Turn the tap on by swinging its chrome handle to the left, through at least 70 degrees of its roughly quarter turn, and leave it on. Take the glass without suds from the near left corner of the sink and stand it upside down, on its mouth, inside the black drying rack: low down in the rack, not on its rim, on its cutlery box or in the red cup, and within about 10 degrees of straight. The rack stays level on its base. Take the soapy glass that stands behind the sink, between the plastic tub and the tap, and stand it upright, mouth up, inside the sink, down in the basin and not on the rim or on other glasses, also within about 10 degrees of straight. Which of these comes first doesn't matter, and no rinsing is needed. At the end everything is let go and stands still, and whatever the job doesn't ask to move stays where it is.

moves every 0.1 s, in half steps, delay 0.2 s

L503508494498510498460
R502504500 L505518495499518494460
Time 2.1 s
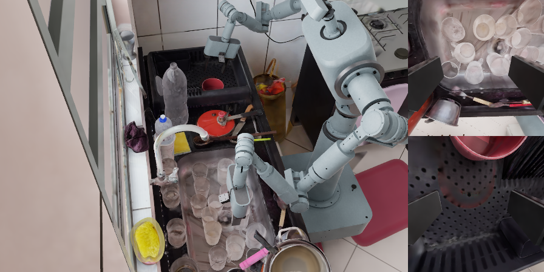C551 R514836631473596494405473486088e578813690 L528822427496600499485501599087e585811433

L513534484498536487460
L517548474495554483475
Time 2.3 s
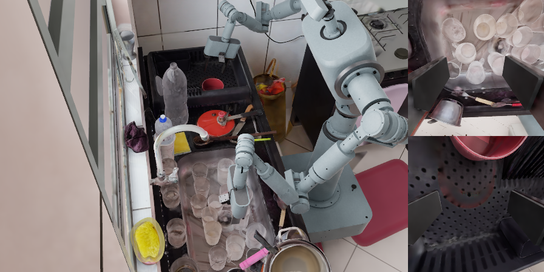C551 R514836631473596494405473486088e578813690 L529823426497600498491501600052e586811430

L522558465494562479488
L525562464494568477500
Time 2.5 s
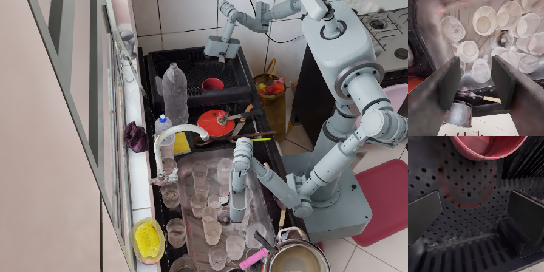C551 R514836631473596494405473486088e578813690 L530827423502600497512503599032e589811425

L525562462494568477500
L525562462494568477500
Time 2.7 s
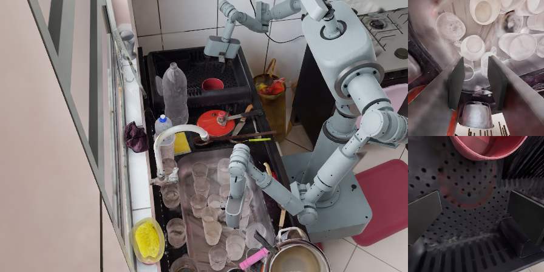C551 R514836631473596494405473486088e578813690 L532832420507600494531504595029e591811419

L525562462492568476500
L525562462492568478500
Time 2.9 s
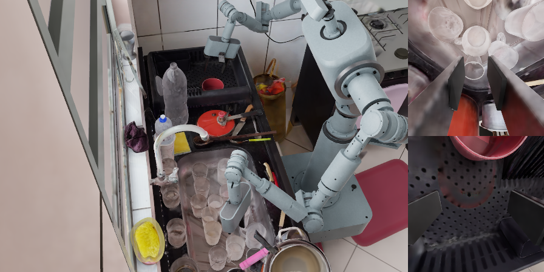C551 R514836631473596494405473486088e578813690 L534838416513598489555502583029e594809412

L525558464494564479500
L522554465493558481500
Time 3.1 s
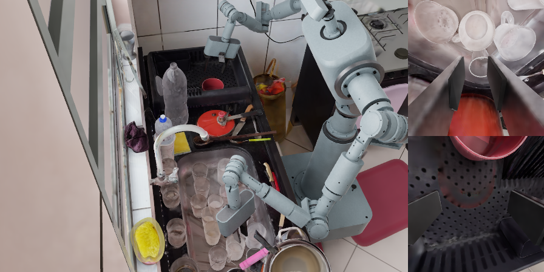C551 R514836631473596494405473486088e578813690 L536846411518596480579498561028e598807404

L514540476496540487500
L511526486498526489500
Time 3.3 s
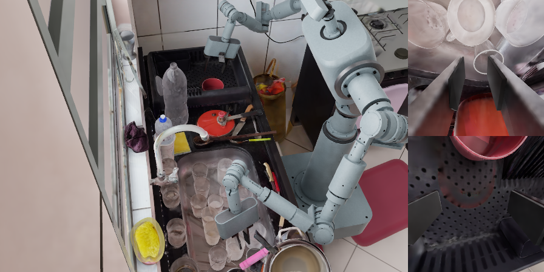C551 R514836631473596494405473486088e578813690 L538851408519594473591493541028e600805399

L505512495499512494500
L502506500
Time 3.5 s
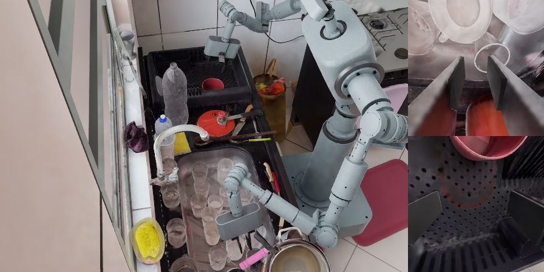C551 R514836631473596494405473486088e578813690 L539854406520593470594490532028e601804397

L500504502
L499502504
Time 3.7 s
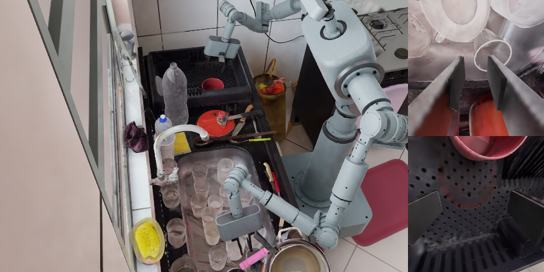C551 R514836631473596494405473486088e578813690 L540854406520593470595490530028e602804397

L499502504
L499504504
L500502502
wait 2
L503516496500502500500
L506532491500504502500
L511550486500506500500
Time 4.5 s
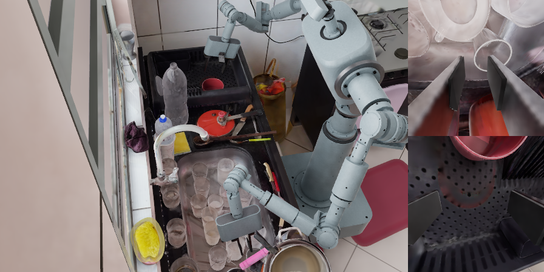C551 R514836631473596494405473486088e578813690 L540856406520593470595490531028e602804396

L516562480500508500500
L515554482500508500500
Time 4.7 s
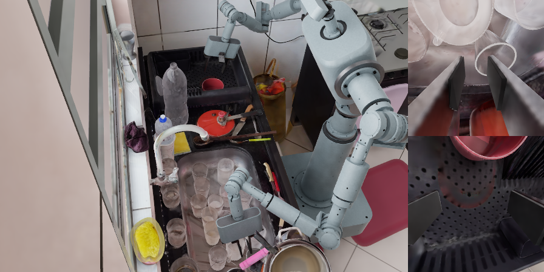C551 R514836631473596494405473486088e578813690 L540859405519594470595490529028e604805396

L513542486498506498500
L505520493498502498471
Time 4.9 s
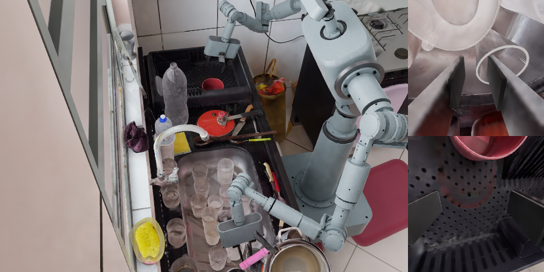C551 R514836631473596494405473486088e578813690 L542867403518594470596490526028e608805395

Re504506490 L502504498500500500471
Re504506490 L500500500500500500488
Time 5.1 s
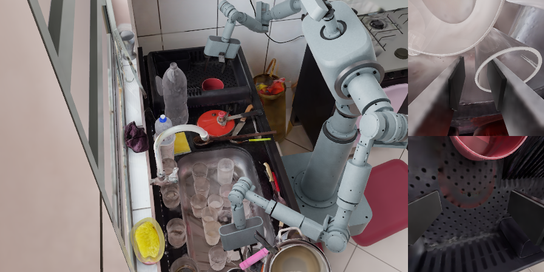C551 R514836631473596494405473486088e578813690 L542869402518593469596490525020e609806394

L500500500500500500491
L500500500500500500491
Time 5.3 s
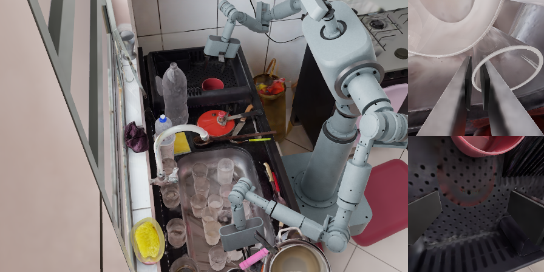C551 R514836632473596495405473486088e578813690 L542869402518593469596490525009e609806394

L502502500500500500491
R503490492493498495488 L500478500
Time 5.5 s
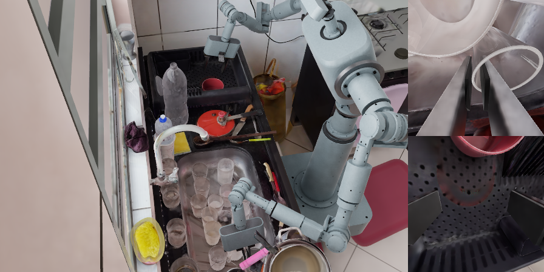C551 R514836632473596495405473486088e578814690 L542869402518593469596490525009e609806394

R507480485484496487488 L500454500
R513458472470494476495 L498412500
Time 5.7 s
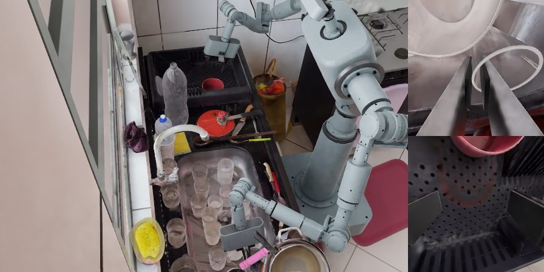C551 R514835631475596492405474486080e578814690 L543869402519593468596489524009e609806394

R519442461459494469500 L498378500
R519432447451492467500 L492380511504500503491
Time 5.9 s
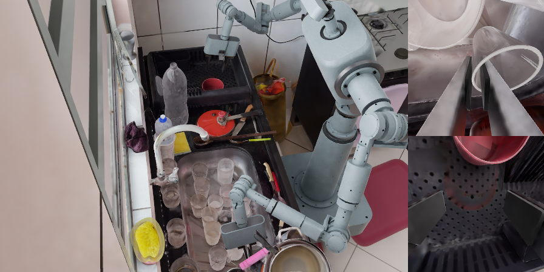C551 R517832629484597482403481486077e576814687 L544860402519593469596488524009e607804393

R519430438447492468500 L488396524506500503491
R520430418444494474500 L480420568515500505491
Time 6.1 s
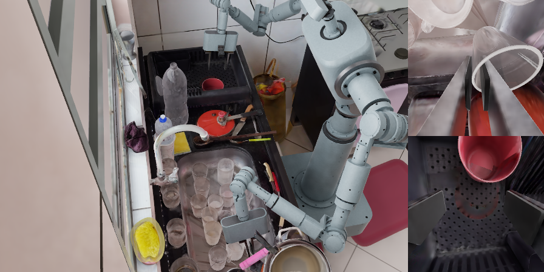C551 R519825623497594465401491485076e572815683 L544847402519593469596488524009e604801393

R523432402443496480500 L472436607527502507491
R523434388440498486500 L468440624539502509491
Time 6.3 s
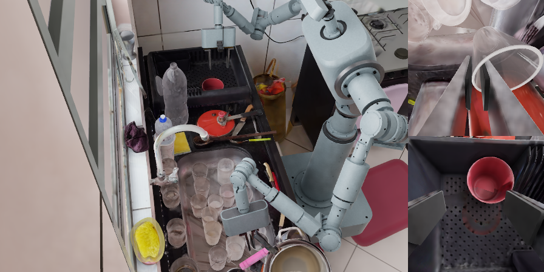C551 R521817615507584446401498485076e570816676 L542838408518595474596488524009e599801395

R525434380439498488500 L468436626547500510491
R526438375441498488500e541540389 L471434623555500511491
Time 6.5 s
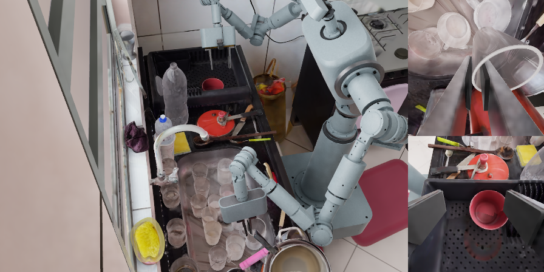C551 R523810603511570429401499484076e571820668 L539832421516598487597488522009e594802402

R522440374441500490500e553536383 L473434619561500511491
R518448371449500491500 L474436613563500511491e476524579
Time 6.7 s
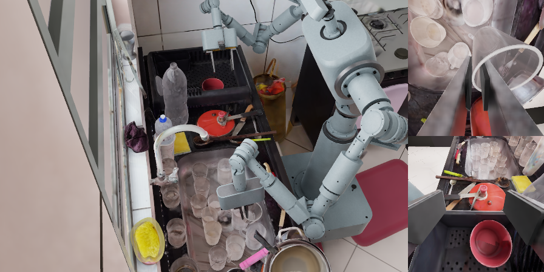C551 R525805593514557419401500483076e574823660 L537827431513599501597487520009e591804407

R516458369457500491500 L475436609563500511491e482524580
R509468364466498494500 L477436608565500511491
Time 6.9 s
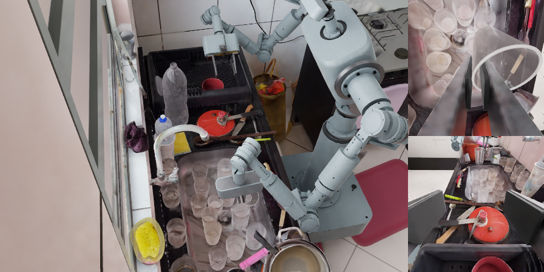C551 R527797576515534407401500484076e581827645 L534819446508595529598487516009e588806416

R505478363472498495500 L478436606565500511491
R501484362479500494500 L478438606563498511491
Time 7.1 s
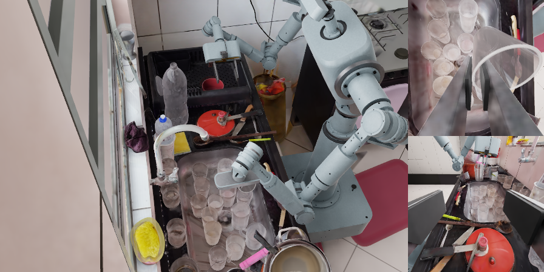C551 R528794565516524404401500484076e584828637 L532814455505589546598487514009e586808422

R500490360483500495500 L478436606563498511492
R501490364484498497500 L481440600561500511491
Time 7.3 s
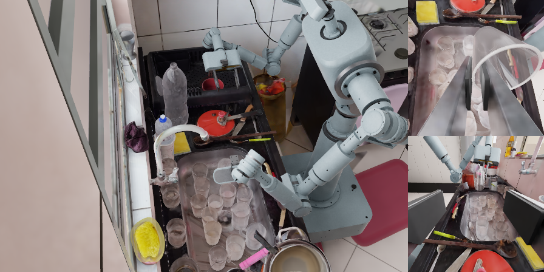C551 R528792551516514402401499484076e588828627 L529806466501576565599489511009e586810430

R500490368484498497500 L482444594557500510492
R500492405488498498500e504494474 L488460567541500507492
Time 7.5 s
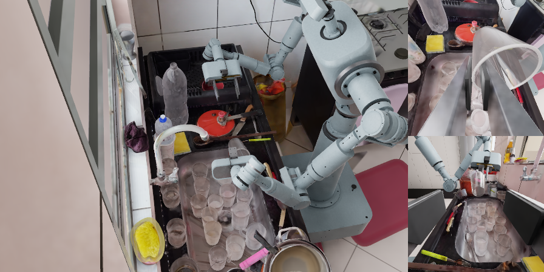C551 R527791536516508402401500484076e591827619 L527800478498559581599491509009e587813438

R502494440492498499500e496500501 L495474542526500502492e517514517
R500502474 L497488520512500500492e511508494
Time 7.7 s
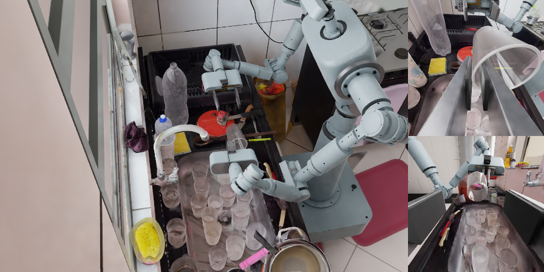C551 R528790521518501402402500482076e592826613 L525794488496539592600493507009e589816446

R501502492
hold
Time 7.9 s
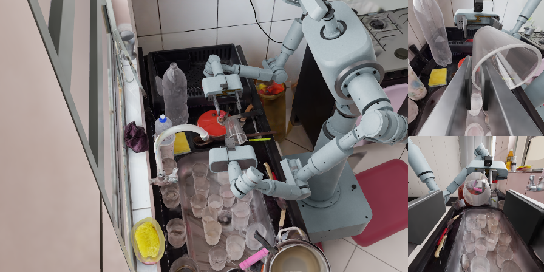C551 R528790518518500402402500482076e592826612 L524792490496534594600494507009e590817448

hold
hold
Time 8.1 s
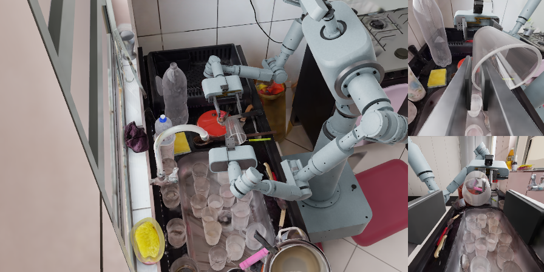C551 R528790518518500402402500482076e592826612 L524792490496534594600493507009e590817447

R501498482
R504498464
R507496446
R508494432e488498498 Le508502477
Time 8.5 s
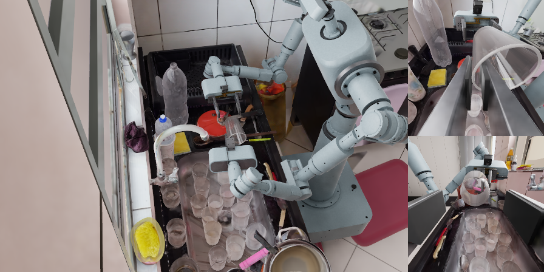C551 R527790515517500401401500483076e592825611 L524792490496534594600493507009e590817447

R508494441e484502509 Le509502471
R509500457502500500500 L500504498
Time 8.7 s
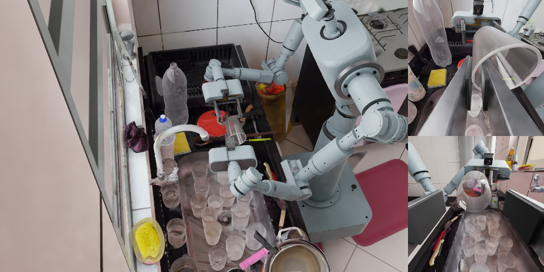C551 R528789507517499401401500483076e591825610 L524792491496534594600494507009e591817446

R504500476502500498460
R501500492500500500460
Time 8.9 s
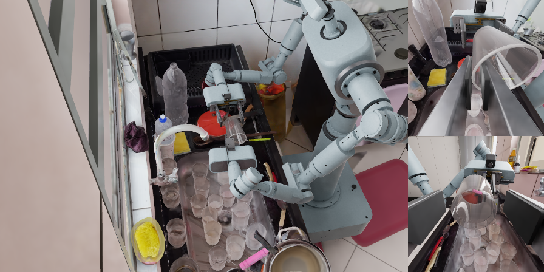C551 R529789503517500401401500483076e590825610 L524793490496535594600493507009e591817444

R500498500500500500460
R500500500500500500460
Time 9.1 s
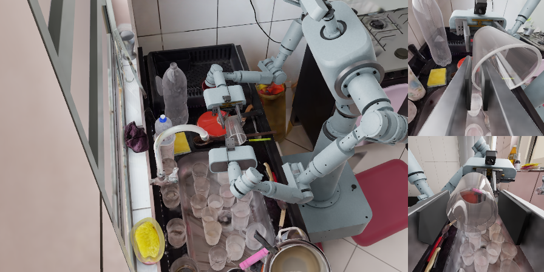C551 R529789502517501402402501483057e590825609 L524792490496534594600493507009e591817444

R498500500500500500460
R500500500500500500460
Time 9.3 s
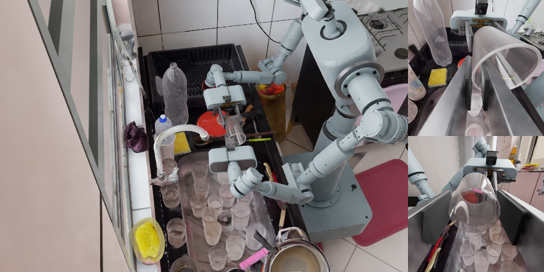C551 R529789502518501402402501482055e590825609 L524792490496534594600493507009e591817444

L500500500500500502516
L502500500500500502516
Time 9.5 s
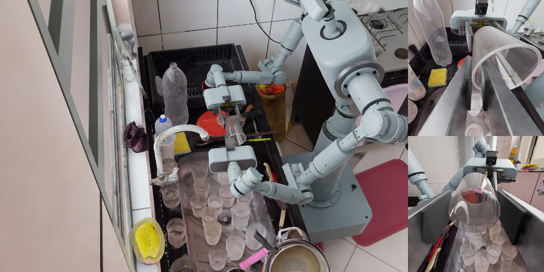C551 R529789502518501402402501482055e590825609 L524792490496534594600493507009e592817444

L500500500500500500507
hold
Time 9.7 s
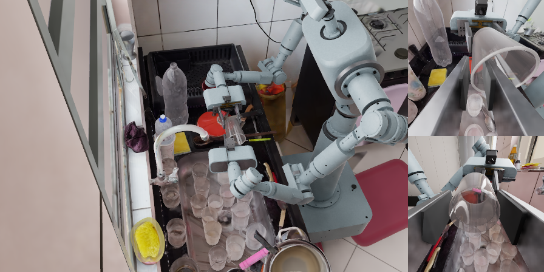C551 R529790502517501402401501483055e590825609 L524792490496534594600493507020e592817443

hold
hold
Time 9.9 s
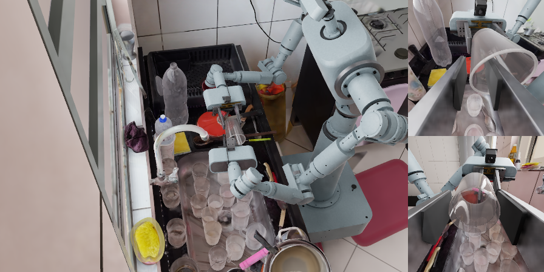C551 R529790502517502402401501483055e590825609 L524792490496534594600493507024e592817444

R496500522 L504500476
R493500543 L508500455
R494502584504500501490e486518571 L494510430494490489540
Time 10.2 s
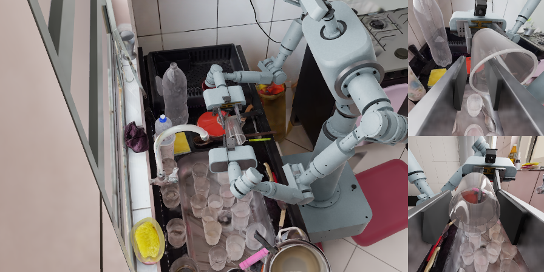C551 R529789503518501402402500482055e589825610 L525792489497534594600493506024e592817442

R495506621508500501490e486522595 L480522415487480480540
R501514638514502502490 L456540403478466464540
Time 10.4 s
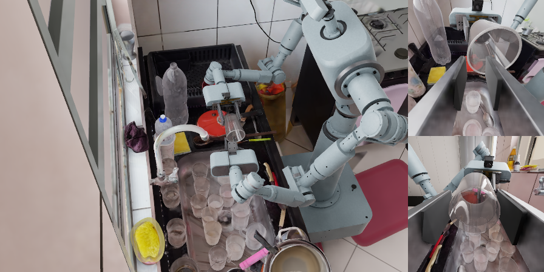C551 R528788508518501402402500482055e589826613 L525793485496535594599491508032e592817440

R507514639516502503490 L437554396472454451527
R508516639515502505490 L431558393468450450512
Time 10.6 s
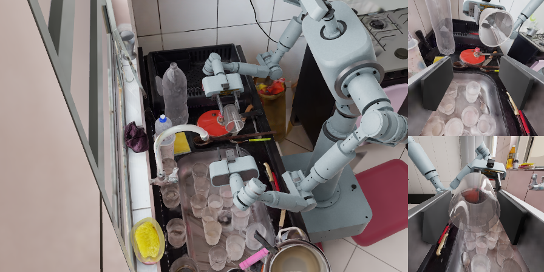C551 R528789522518505402402500482055e587828623 L522796475491541591597482518068e592816434

R508514641515502505490 L429558392466450450500
R508516641518500503490 L425556394463446457500
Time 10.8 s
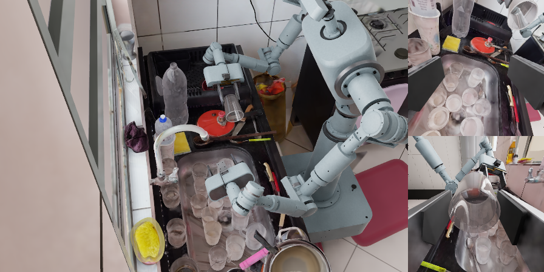C551 R530790536517510402402500482055e587829633 L515802463484553583587467538086e590813428

R507518639522500504490 L421556393460442463500
R501526638532502505490 L418556397453442478500
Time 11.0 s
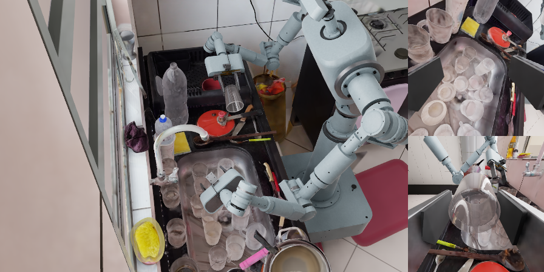C551 R531792551517516403402500482055e587829643 L508809452480566572570459558087e588809423

R496534639539502507490 L418554401447444489500e488480476
R492540639547502510490 L425548414448448497500e492488486
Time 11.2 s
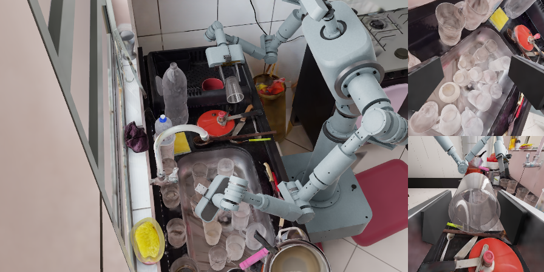C551 R532794566517526405402501482055e585828654 L499815440474579555550462578087e585806419

R489546636555502511490 L432544423451454502500
R485544635559500510490 L454530449465470500500
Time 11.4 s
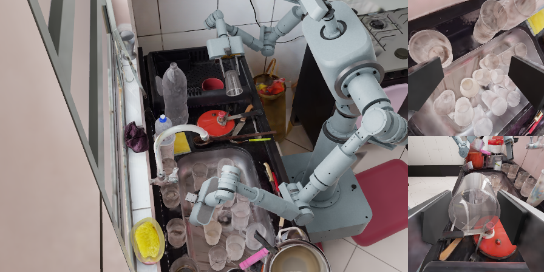C551 R532800584516545412401501483055e581824668 L488821427466590526526482595087e584804417

R481540635561500511490 L475518471480482501500
R476532628563502513490 L488508488490492500500
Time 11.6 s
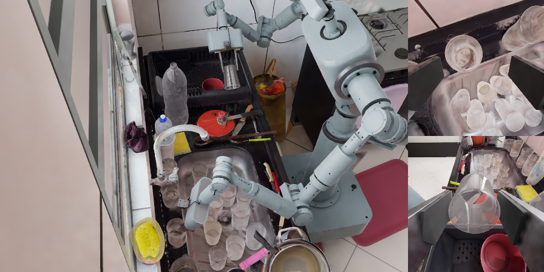C551 R531805599514563424401502483055e576818678 L483825421463593509514496599087e583803417

R475526623563500513490 L498502498
R474532615561500512490
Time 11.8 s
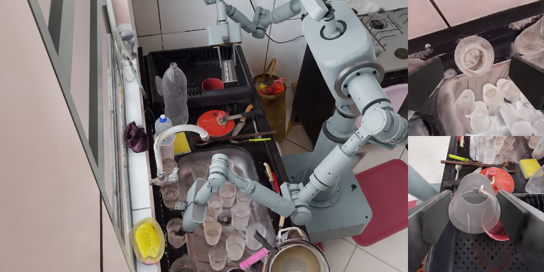C551 R529809613511580441401502484055e570812686 L481826419463593503510501600087e582803417

R473540607561500512490e464462522
R476572579557500510490e487490504
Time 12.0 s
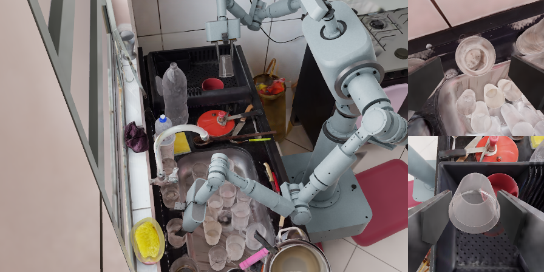C551 R526813625508592460401501484055e566806691 L482826419463593503510501600087e582803417

R477600549551500509490
R489590529535500506490
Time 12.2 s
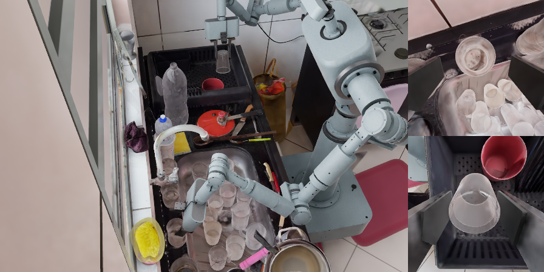C551 R523819635503598482401500485055e564804693 L482826419463593503510501600087e582803417

R493568515522500504490
R499548506510500502490e522528479
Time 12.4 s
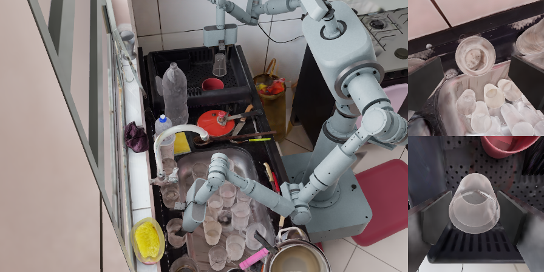C551 R522828637501600493401500484055e564804694 L482826419463593503510501600087e582803417

R502532500e524532476
R503518496
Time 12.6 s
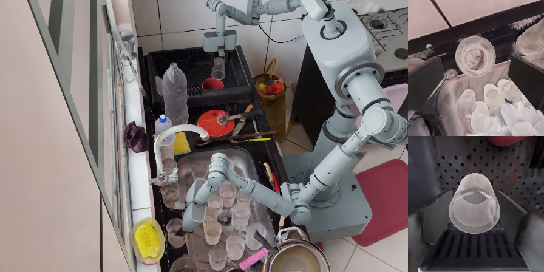C551 R521835640499600501401499485055e567806693 L482826419463593503510501600087e582803417

R502506500
hold
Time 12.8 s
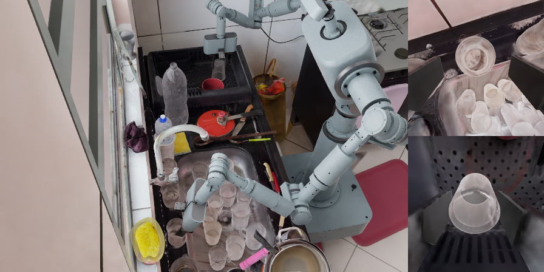C551 R521837639500600501401500484055e569808692 L482826419463593503510501600087e582803417

hold
hold
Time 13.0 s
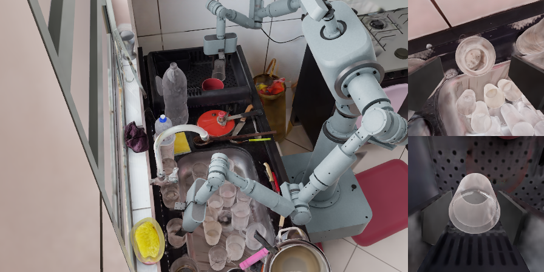C551 R521837639500600500401500484055e569808691 L482826419463593503510501600087e582803417

L492516501
L486532502
L481550503
R500502500e503514480 L475560504502502500500
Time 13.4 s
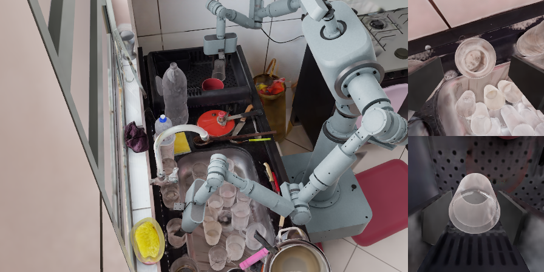C551 R521837639500600500401500484055e569808691 L480827419463593503510500600087e582803418

Re504516476 L479554503
R501502496 L486542502
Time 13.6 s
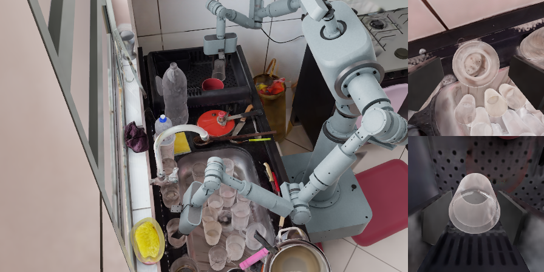C551 R521837639500600501401500484055e569809691 L477833420462592503510500600087e583804418

R500500500500500500525 L492522501500500498460
R500500502502500500525 L498508500500500498460
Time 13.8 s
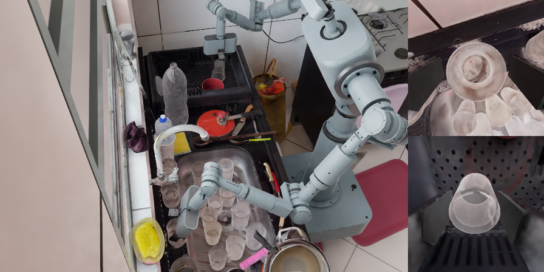C551 R521837639499600500401500484055e570810689 L475838420462592504510500599087e583804419

R500500500500500500519 L500500500500500500460
L498500510500502500460
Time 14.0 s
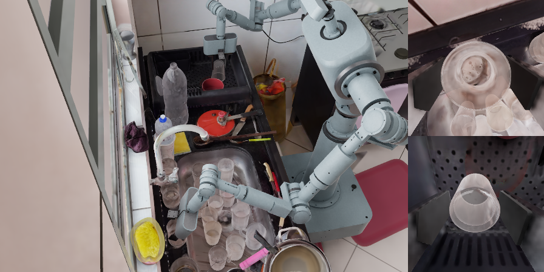C551 R521837639500600501401500484079e570810689 L475840420463593504510500599071e583804419

L499498504500500500460
hold
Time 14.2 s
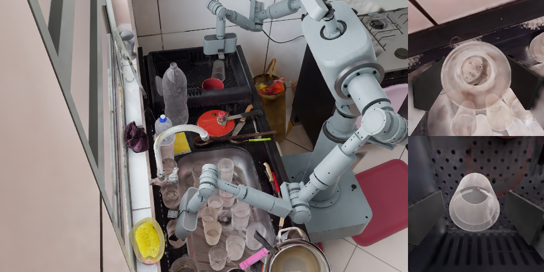C551 R521837639499600500401499484079e570810689 L475840420463593504510500599071e583804419

R500486500 L510482500
R500472500 L517464497
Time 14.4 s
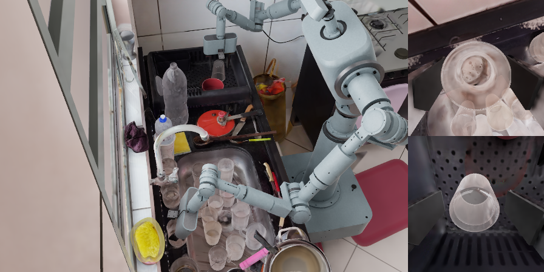C551 R521837639499600500401500484079e570810689 L475840420463593504510500599071e583804419

R498448500e465498470 L538466492500478500490
R498428500e453494457 L557474489500458500490
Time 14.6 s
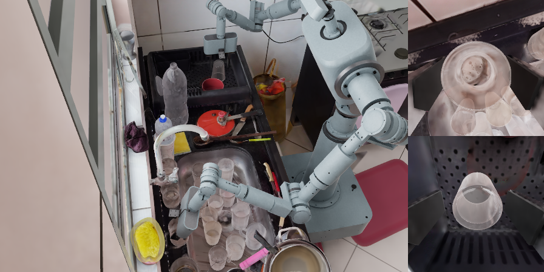C551 R522836639500600501401501485079e569810688 L477838420464593504511499599071e583805419

R497440495 L577492489500438500490
R497458495 L592504485500420502490
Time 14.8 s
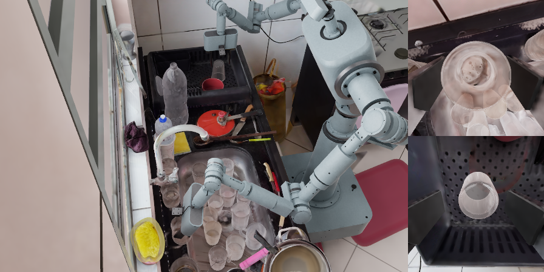C551 R522830640501600501401501485079e565810685 L481833419463593500499500600071e584806420

R498480498 L600510487500416500490
R496494499 L602510487500416500490
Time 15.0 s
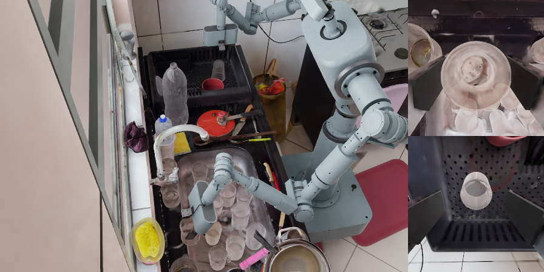C551 R522824640500600501401500485079e561809682 L490833417465593490472500596071e588811425

Re499510480 L600508485500416500490
Re500512476 L600508485502416500490
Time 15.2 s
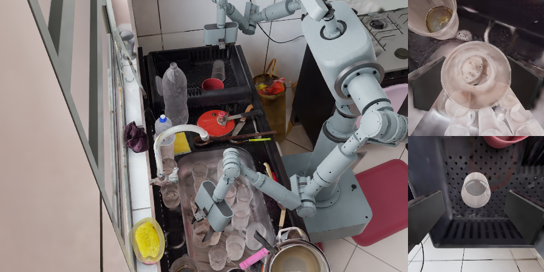C551 R521822639500600501401500485079e560809681 L502834415470593479442500582071e592816432

R501500496 L600508483502416500490
L603508481500416500490
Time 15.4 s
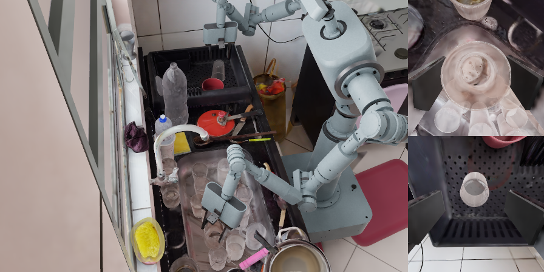C551 R521822639500600501401500484079e560809680 L513835413479593470420501559071e595819439

L602508483500416500490
L602510483500416500490
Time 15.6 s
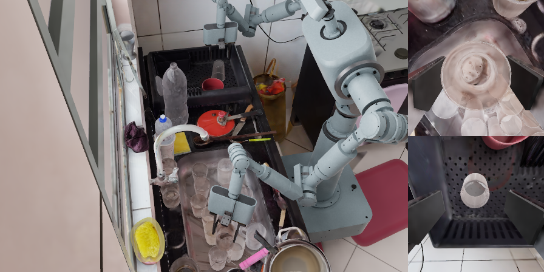C551 R521822639500600500401500485079e560810679 L524836411489593465405500531071e596821445

L596508482500420500490
Re499508482 L590506483500426500490e505502509
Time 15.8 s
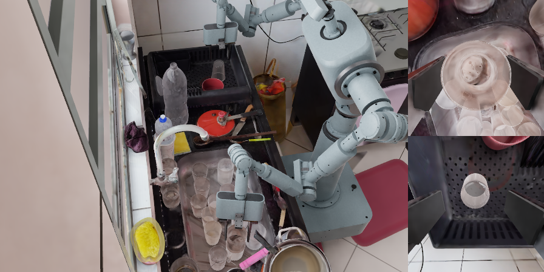C551 R521822639500600500401500484079e560810679 L534836409500593463400500499071e597821450

Re499508482 L563504488502448500490e505502493
L536502490500470500490
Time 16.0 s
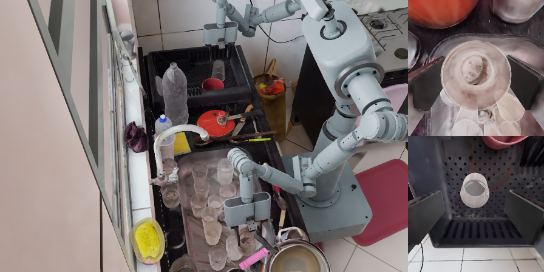C551 R521822639500600501401500484079e560810678 L547837408513593466407500463071e598822453

L517502497500486500490
hold
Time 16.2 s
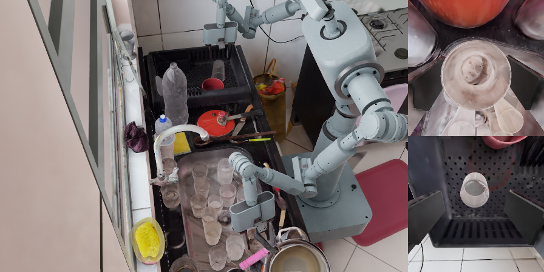C551 R521822639500600500401500485079e560811677 L551837407517593468412500452071e598822453

hold
hold
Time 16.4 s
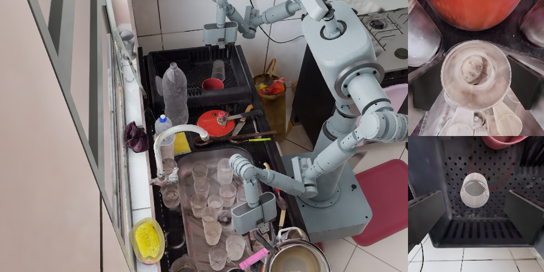C551 R521822639500600500401500485079e560811677 L552838407518593468413500451071e598822453

hold
hold
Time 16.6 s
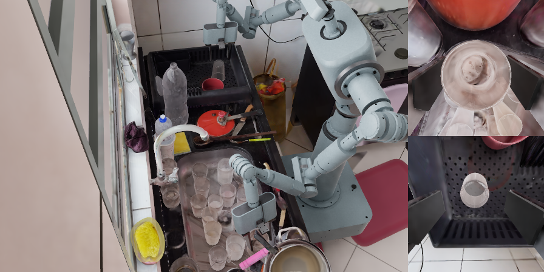C551 R521822639500600500401500484079e560811677 L552838407518593468413500451071e598822453

hold
L501516496
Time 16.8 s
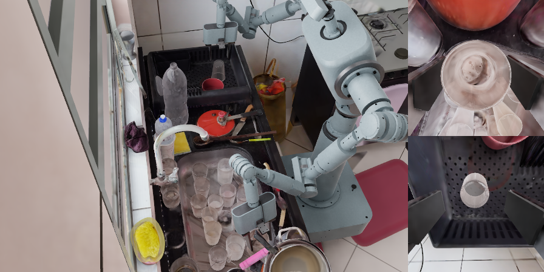C551 R521822639500600500401500485079e560811677 L552838407518593468413500451071e599822453

L502532490
L505562493
L504586499e551522497
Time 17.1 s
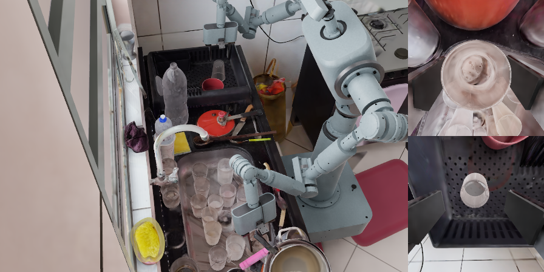C551 R521822639500600500401500485079e560811677 L551839406517593468413499451071e600823453

L506596503e556522491
L504596499
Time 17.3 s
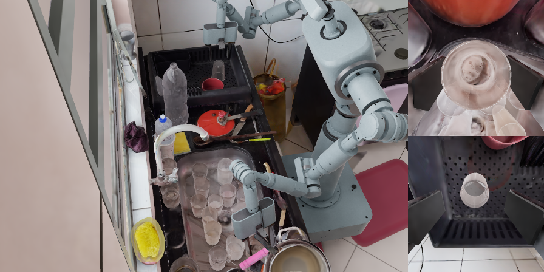C551 R521822639500600500401500485079e560811677 L551850406517594469413499450071e605825454

L504574499
L506554501
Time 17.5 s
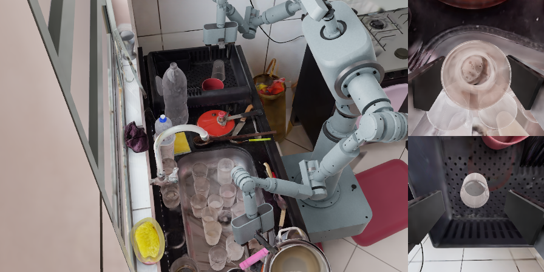C551 R521822639500600500401500485079e560811677 L551857405517593469413499451071e609827453

L504536501e519506481
L502526500e517506474
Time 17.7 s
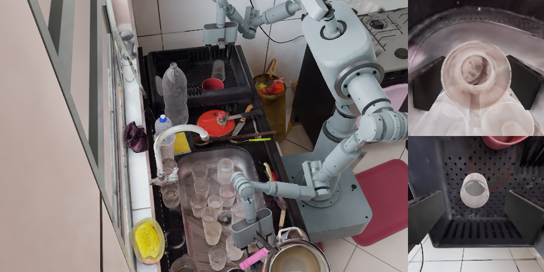C551 R521822639500600500401500485079e560811677 L552866405518593468413500451071e613828453

L500514498
L502504498
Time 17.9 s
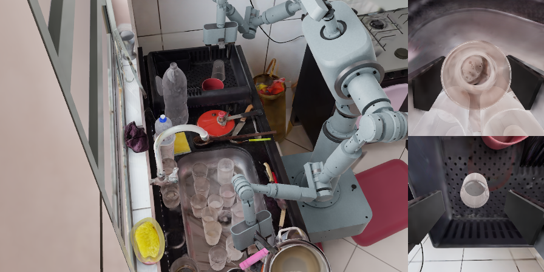C551 R521822639500600500401500485079e560811677 L552868405517593469413500450071e615828452

hold
hold
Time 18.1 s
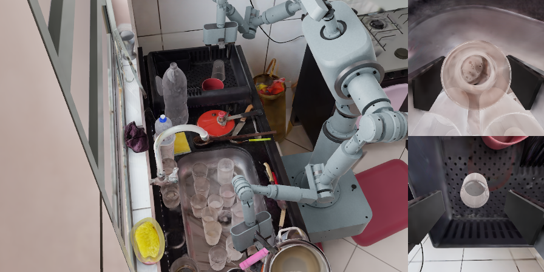C551 R521822639500600500401500485079e560811677 L552869405518593469413500451071e615829451

hold
L498500500500500500514
L500500500500500500511
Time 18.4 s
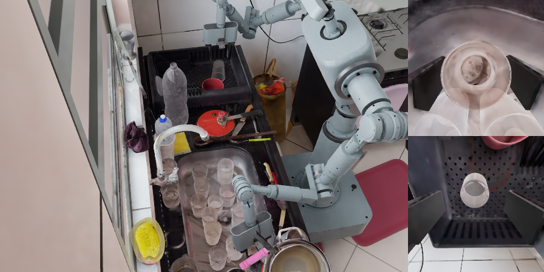C551 R521822639500600500401500485079e560811677 L552869405518593469413500451071e615829451

L500500500500500500507
hold
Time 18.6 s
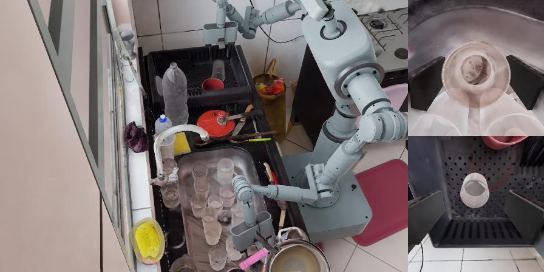C551 R521822639500600500401500485079e560811677 L552869405518593469413500451084e615829451

hold
hold
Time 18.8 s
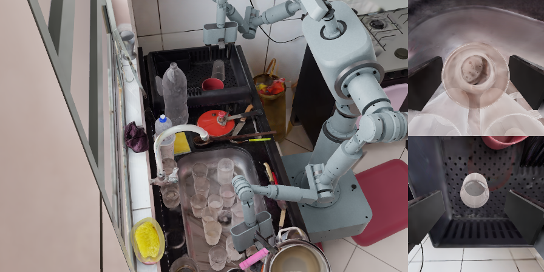C551 R521822639500600500401500485079e560811677 L552869405518593469413500451083e615829451

hold
L497480508
L491462515
L480448521502510500500
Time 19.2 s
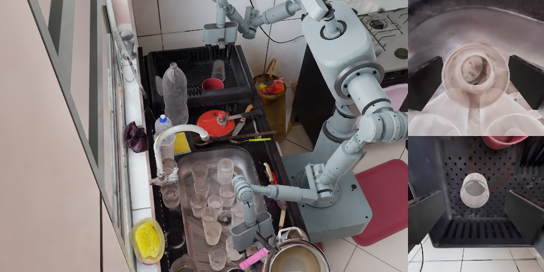C551 R521822639500600500401500485079e560811677 L553868406519593469413501450082e614828451

L474438524506522501500
L455448525513550504460e485494457
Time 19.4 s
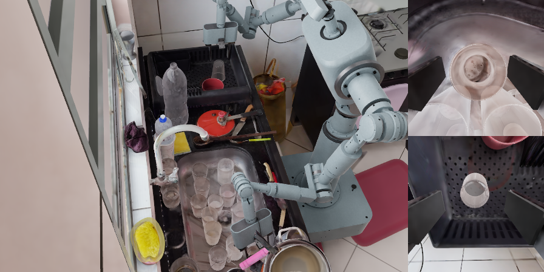C551 R521822639500600500401500485079e560811677 L552864407518593469413501451082e613828451

L443462527521574506460e494494442
L442468520522584504460
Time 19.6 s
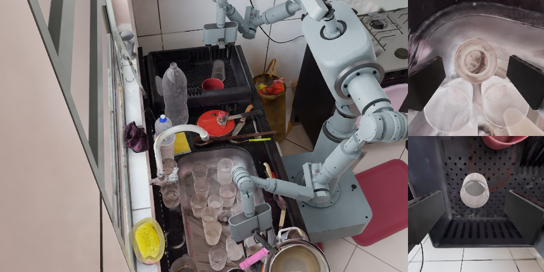C551 R521822639500600500401500485079e560811677 L548858410514594470407502463074e611827449

L439470522522586504460
L432458531521586510465
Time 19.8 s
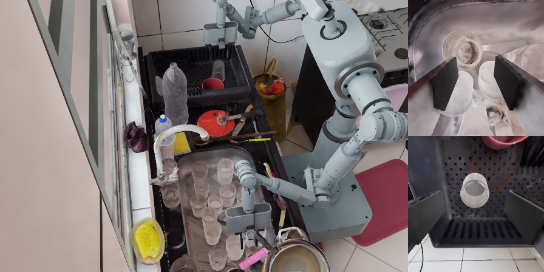C551 R521822639500600500401500485079e560811677 L542854413504597476400503493041e610826443

L426446538520586514484
L419428547515578519500
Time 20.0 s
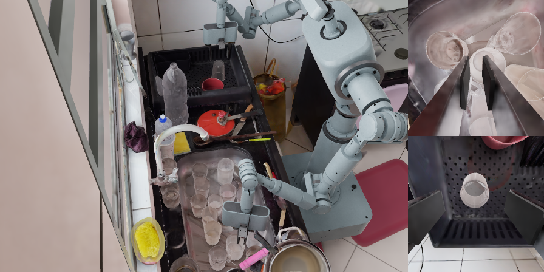C551 R521822639500600500401500485079e560811677 L536851416496599484403500526007e608825437

L416416554512570524500e448472483
L417408561507556530500e449474503
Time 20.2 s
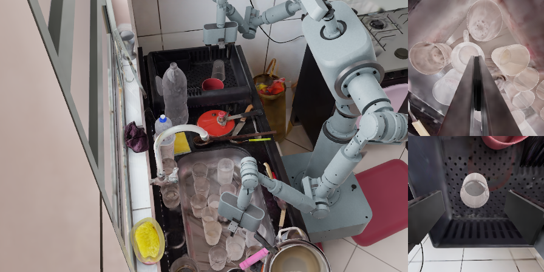C551 R521822639500600500401500485079e560811677 L525843422484599497421489560000e603822432

L420404565505542531500
L423402568505538531500
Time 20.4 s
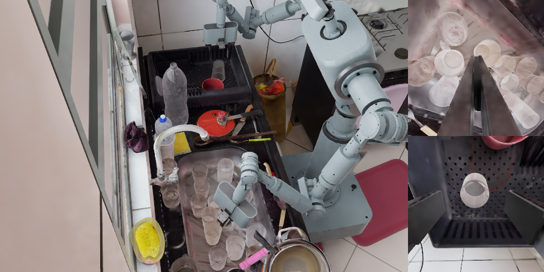C551 R521822639500600500401500485079e560811677 L516834428474596504437480575000e598819431

L423402568505538531500
L423402568502538533500
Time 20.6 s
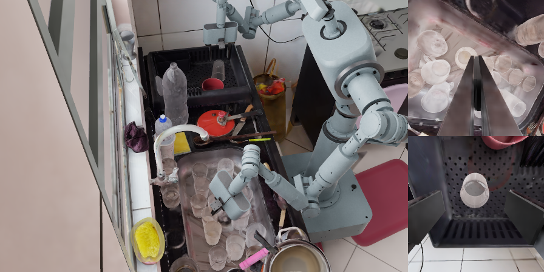C551 R521822639500600500401500485079e560811677 L508824435464593510452472583000e593816431

L423402568502538535500
L428408563505540552500
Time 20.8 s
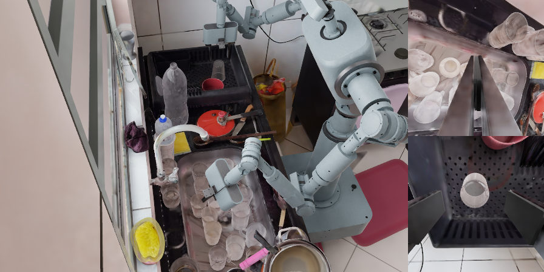C551 R521822639500600500401500485079e560811677 L500814442455588517468466588000e588813431

L433412558509542568500e538530517
L454440543511536567500e568550528
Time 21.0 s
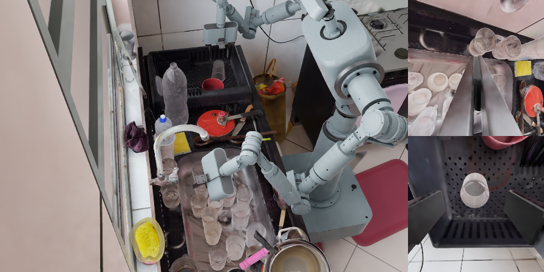C551 R521822639500600500401500485079e560811677 L490802450442577528491460591000e588813432

L466456533511530565500
L481476517508520546500
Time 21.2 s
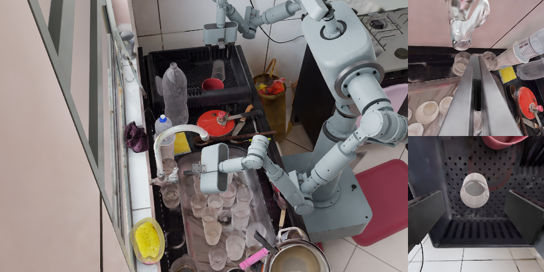C551 R521822639500600500401500485079e560811677 L485796454432563536509459591000e592816433

L490492508506510525500
L495498505502504511500
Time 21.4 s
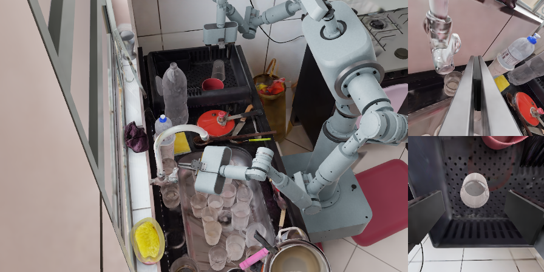C551 R521822639500600500401500485079e560811677 L482792457423543547530460586000e600821435

hold
hold
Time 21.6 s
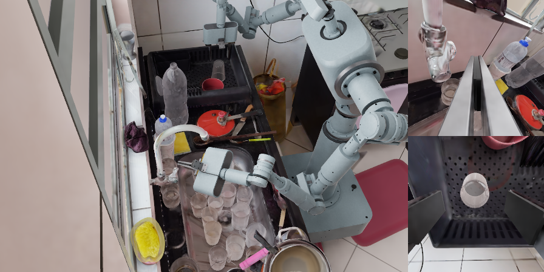C551 R521822639500600500401500485079e560811677 L481790458421538549534461586000e602822436

hold
L484492501
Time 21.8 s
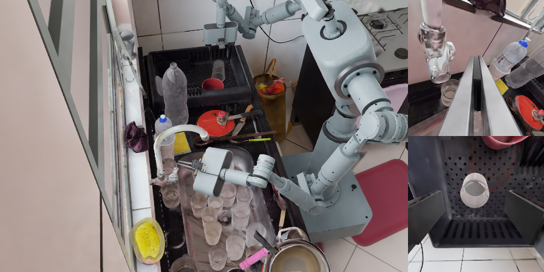C551 R521822639500600500401500485079e560811677 L481790458421538549534461586000e602822436

L469486503500502502500
L477486478
L492490452
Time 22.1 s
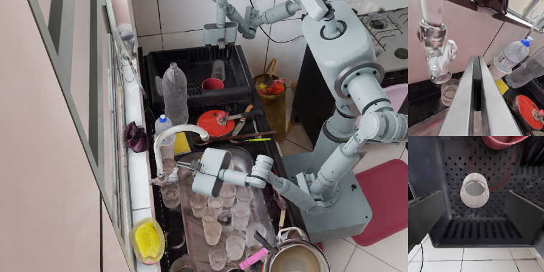C551 R521822639500600500401500485079e560811677 L478790458422538549534461585000e600821435

L503494434
L510498431
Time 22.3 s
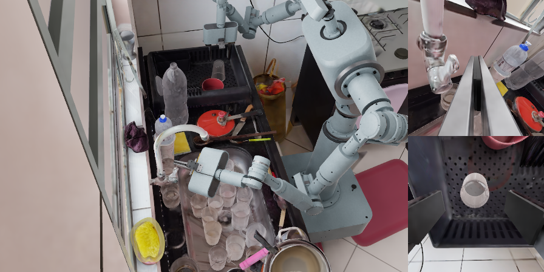C551 R521822639500600500401500485079e560811677 L477789456422538550535460585000e599820434

L509508437e508496477
L508516444e510500488
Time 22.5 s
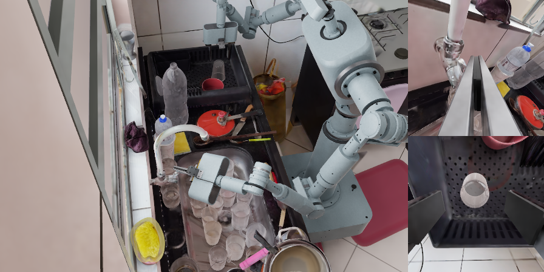C551 R521822639500600500401500485079e560811677 L478788447422538550535460585000e600819429

L504520462
L504522474
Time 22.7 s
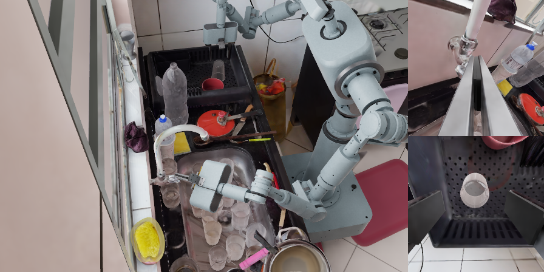C551 R521822639500600500401500485079e560811677 L479790442422538550536460585000e601819427

L502514488
L501506496
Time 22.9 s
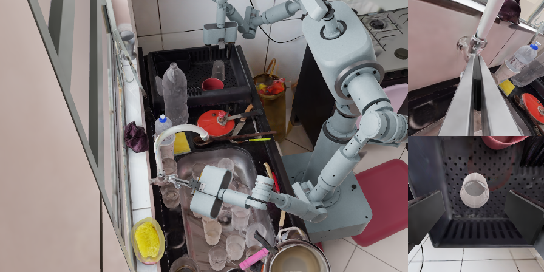C551 R521822639500600500401500485079e560811677 L479791439422537550536461585000e601819426

hold
hold
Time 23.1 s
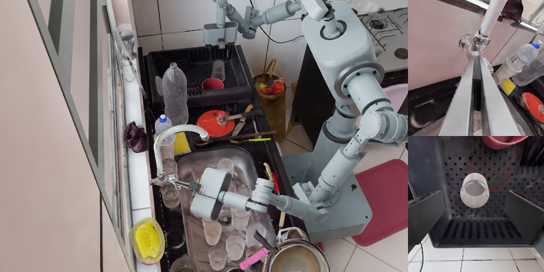C551 R521822639500600500401500485079e560811677 L479792438422538550535461585000e602819426

hold
L510488500
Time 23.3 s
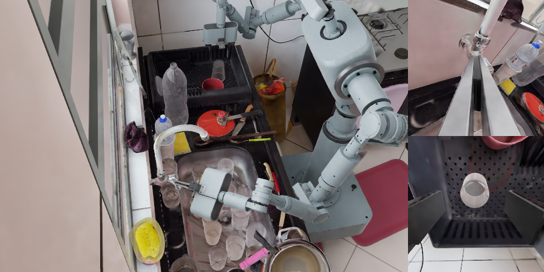C551 R521822639500600500401500485079e560811677 L479792438422537550535461585000e602819426

L522478500
L551476499500500500540
L577476501500500500540
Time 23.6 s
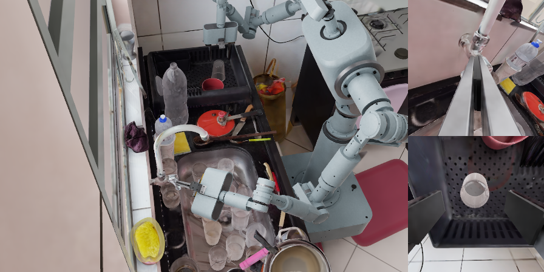C551 R521822639500600500401500485079e560811677 L481790438422538550535461585000e603819425

L565484499500500500540
L543492499500500500540e516510513
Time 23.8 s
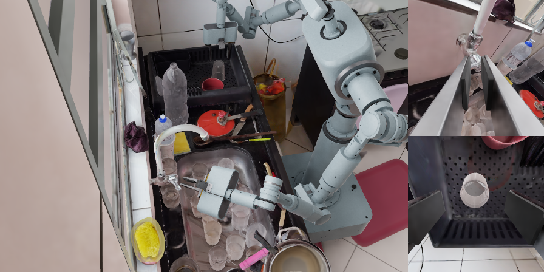C551 R521822639500600500401500485079e560811677 L489787438422538550535461585034e606820425

L520496499500498500530e504506515
L504496501500498500511
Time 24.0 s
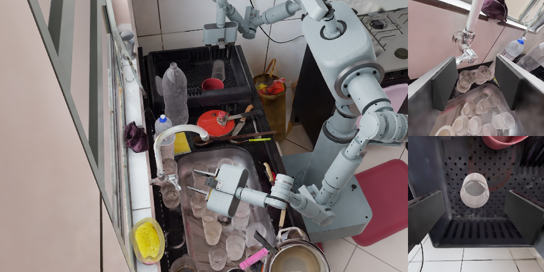C551 R521822639500600500401500485079e560811677 L493786438422538550536461585058e608821425

hold
hold
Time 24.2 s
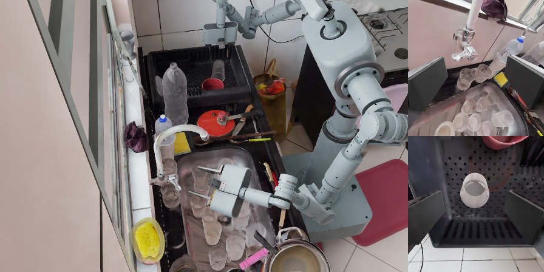C551 R521822639500600500401500485079e560811677 L495786438422538549535461585078e608821426

hold
hold
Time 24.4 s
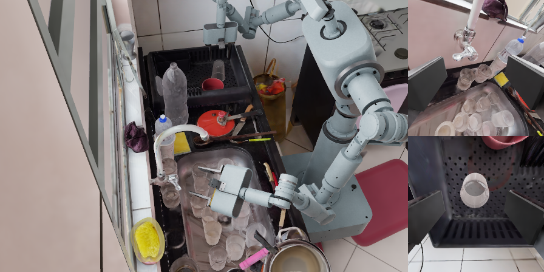C551 R521822639500600500401500485079e560811677 L495786438422538549534461586079e608822426

hold
hold
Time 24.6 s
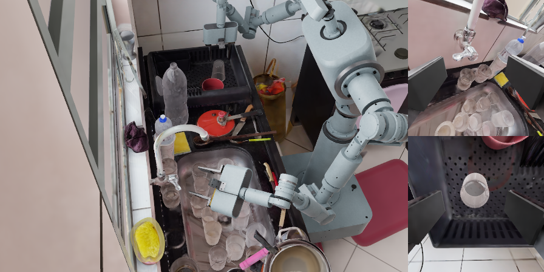C551 R521822639500600500401500485079e560811677 L495786438422538549534461586079e608822426

hold
hold
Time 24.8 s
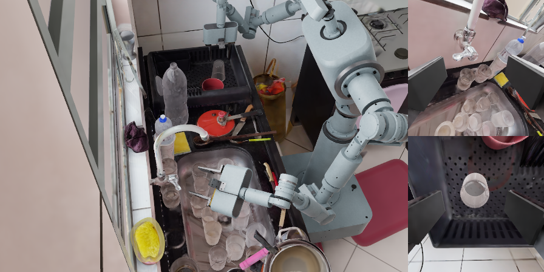C551 R521822639500600500401500485079e560811677 L495786438422538549534461586079e608822426

hold
hold
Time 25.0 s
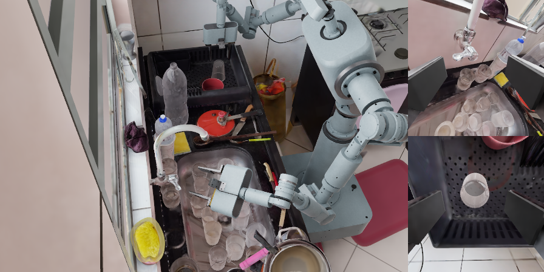C551 R521822639500600500401500485079e560811677 L495786438422538549534461586079e608822426

hold
hold
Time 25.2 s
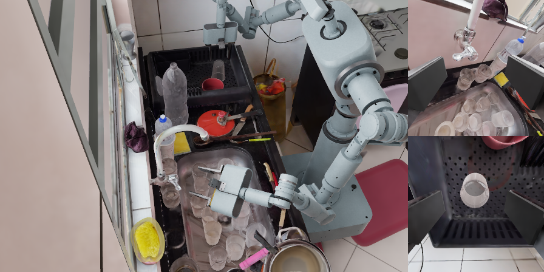C551 R521822639500600500401500485079e560811677 L495786438422538549534461586079e608822426

hold
hold
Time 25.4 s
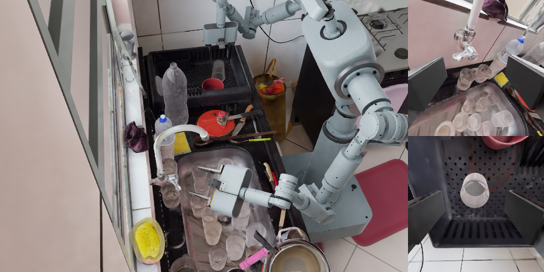C551 R521822639500600500401500485079e560811677 L495786438422538549534461586079e608822426

done
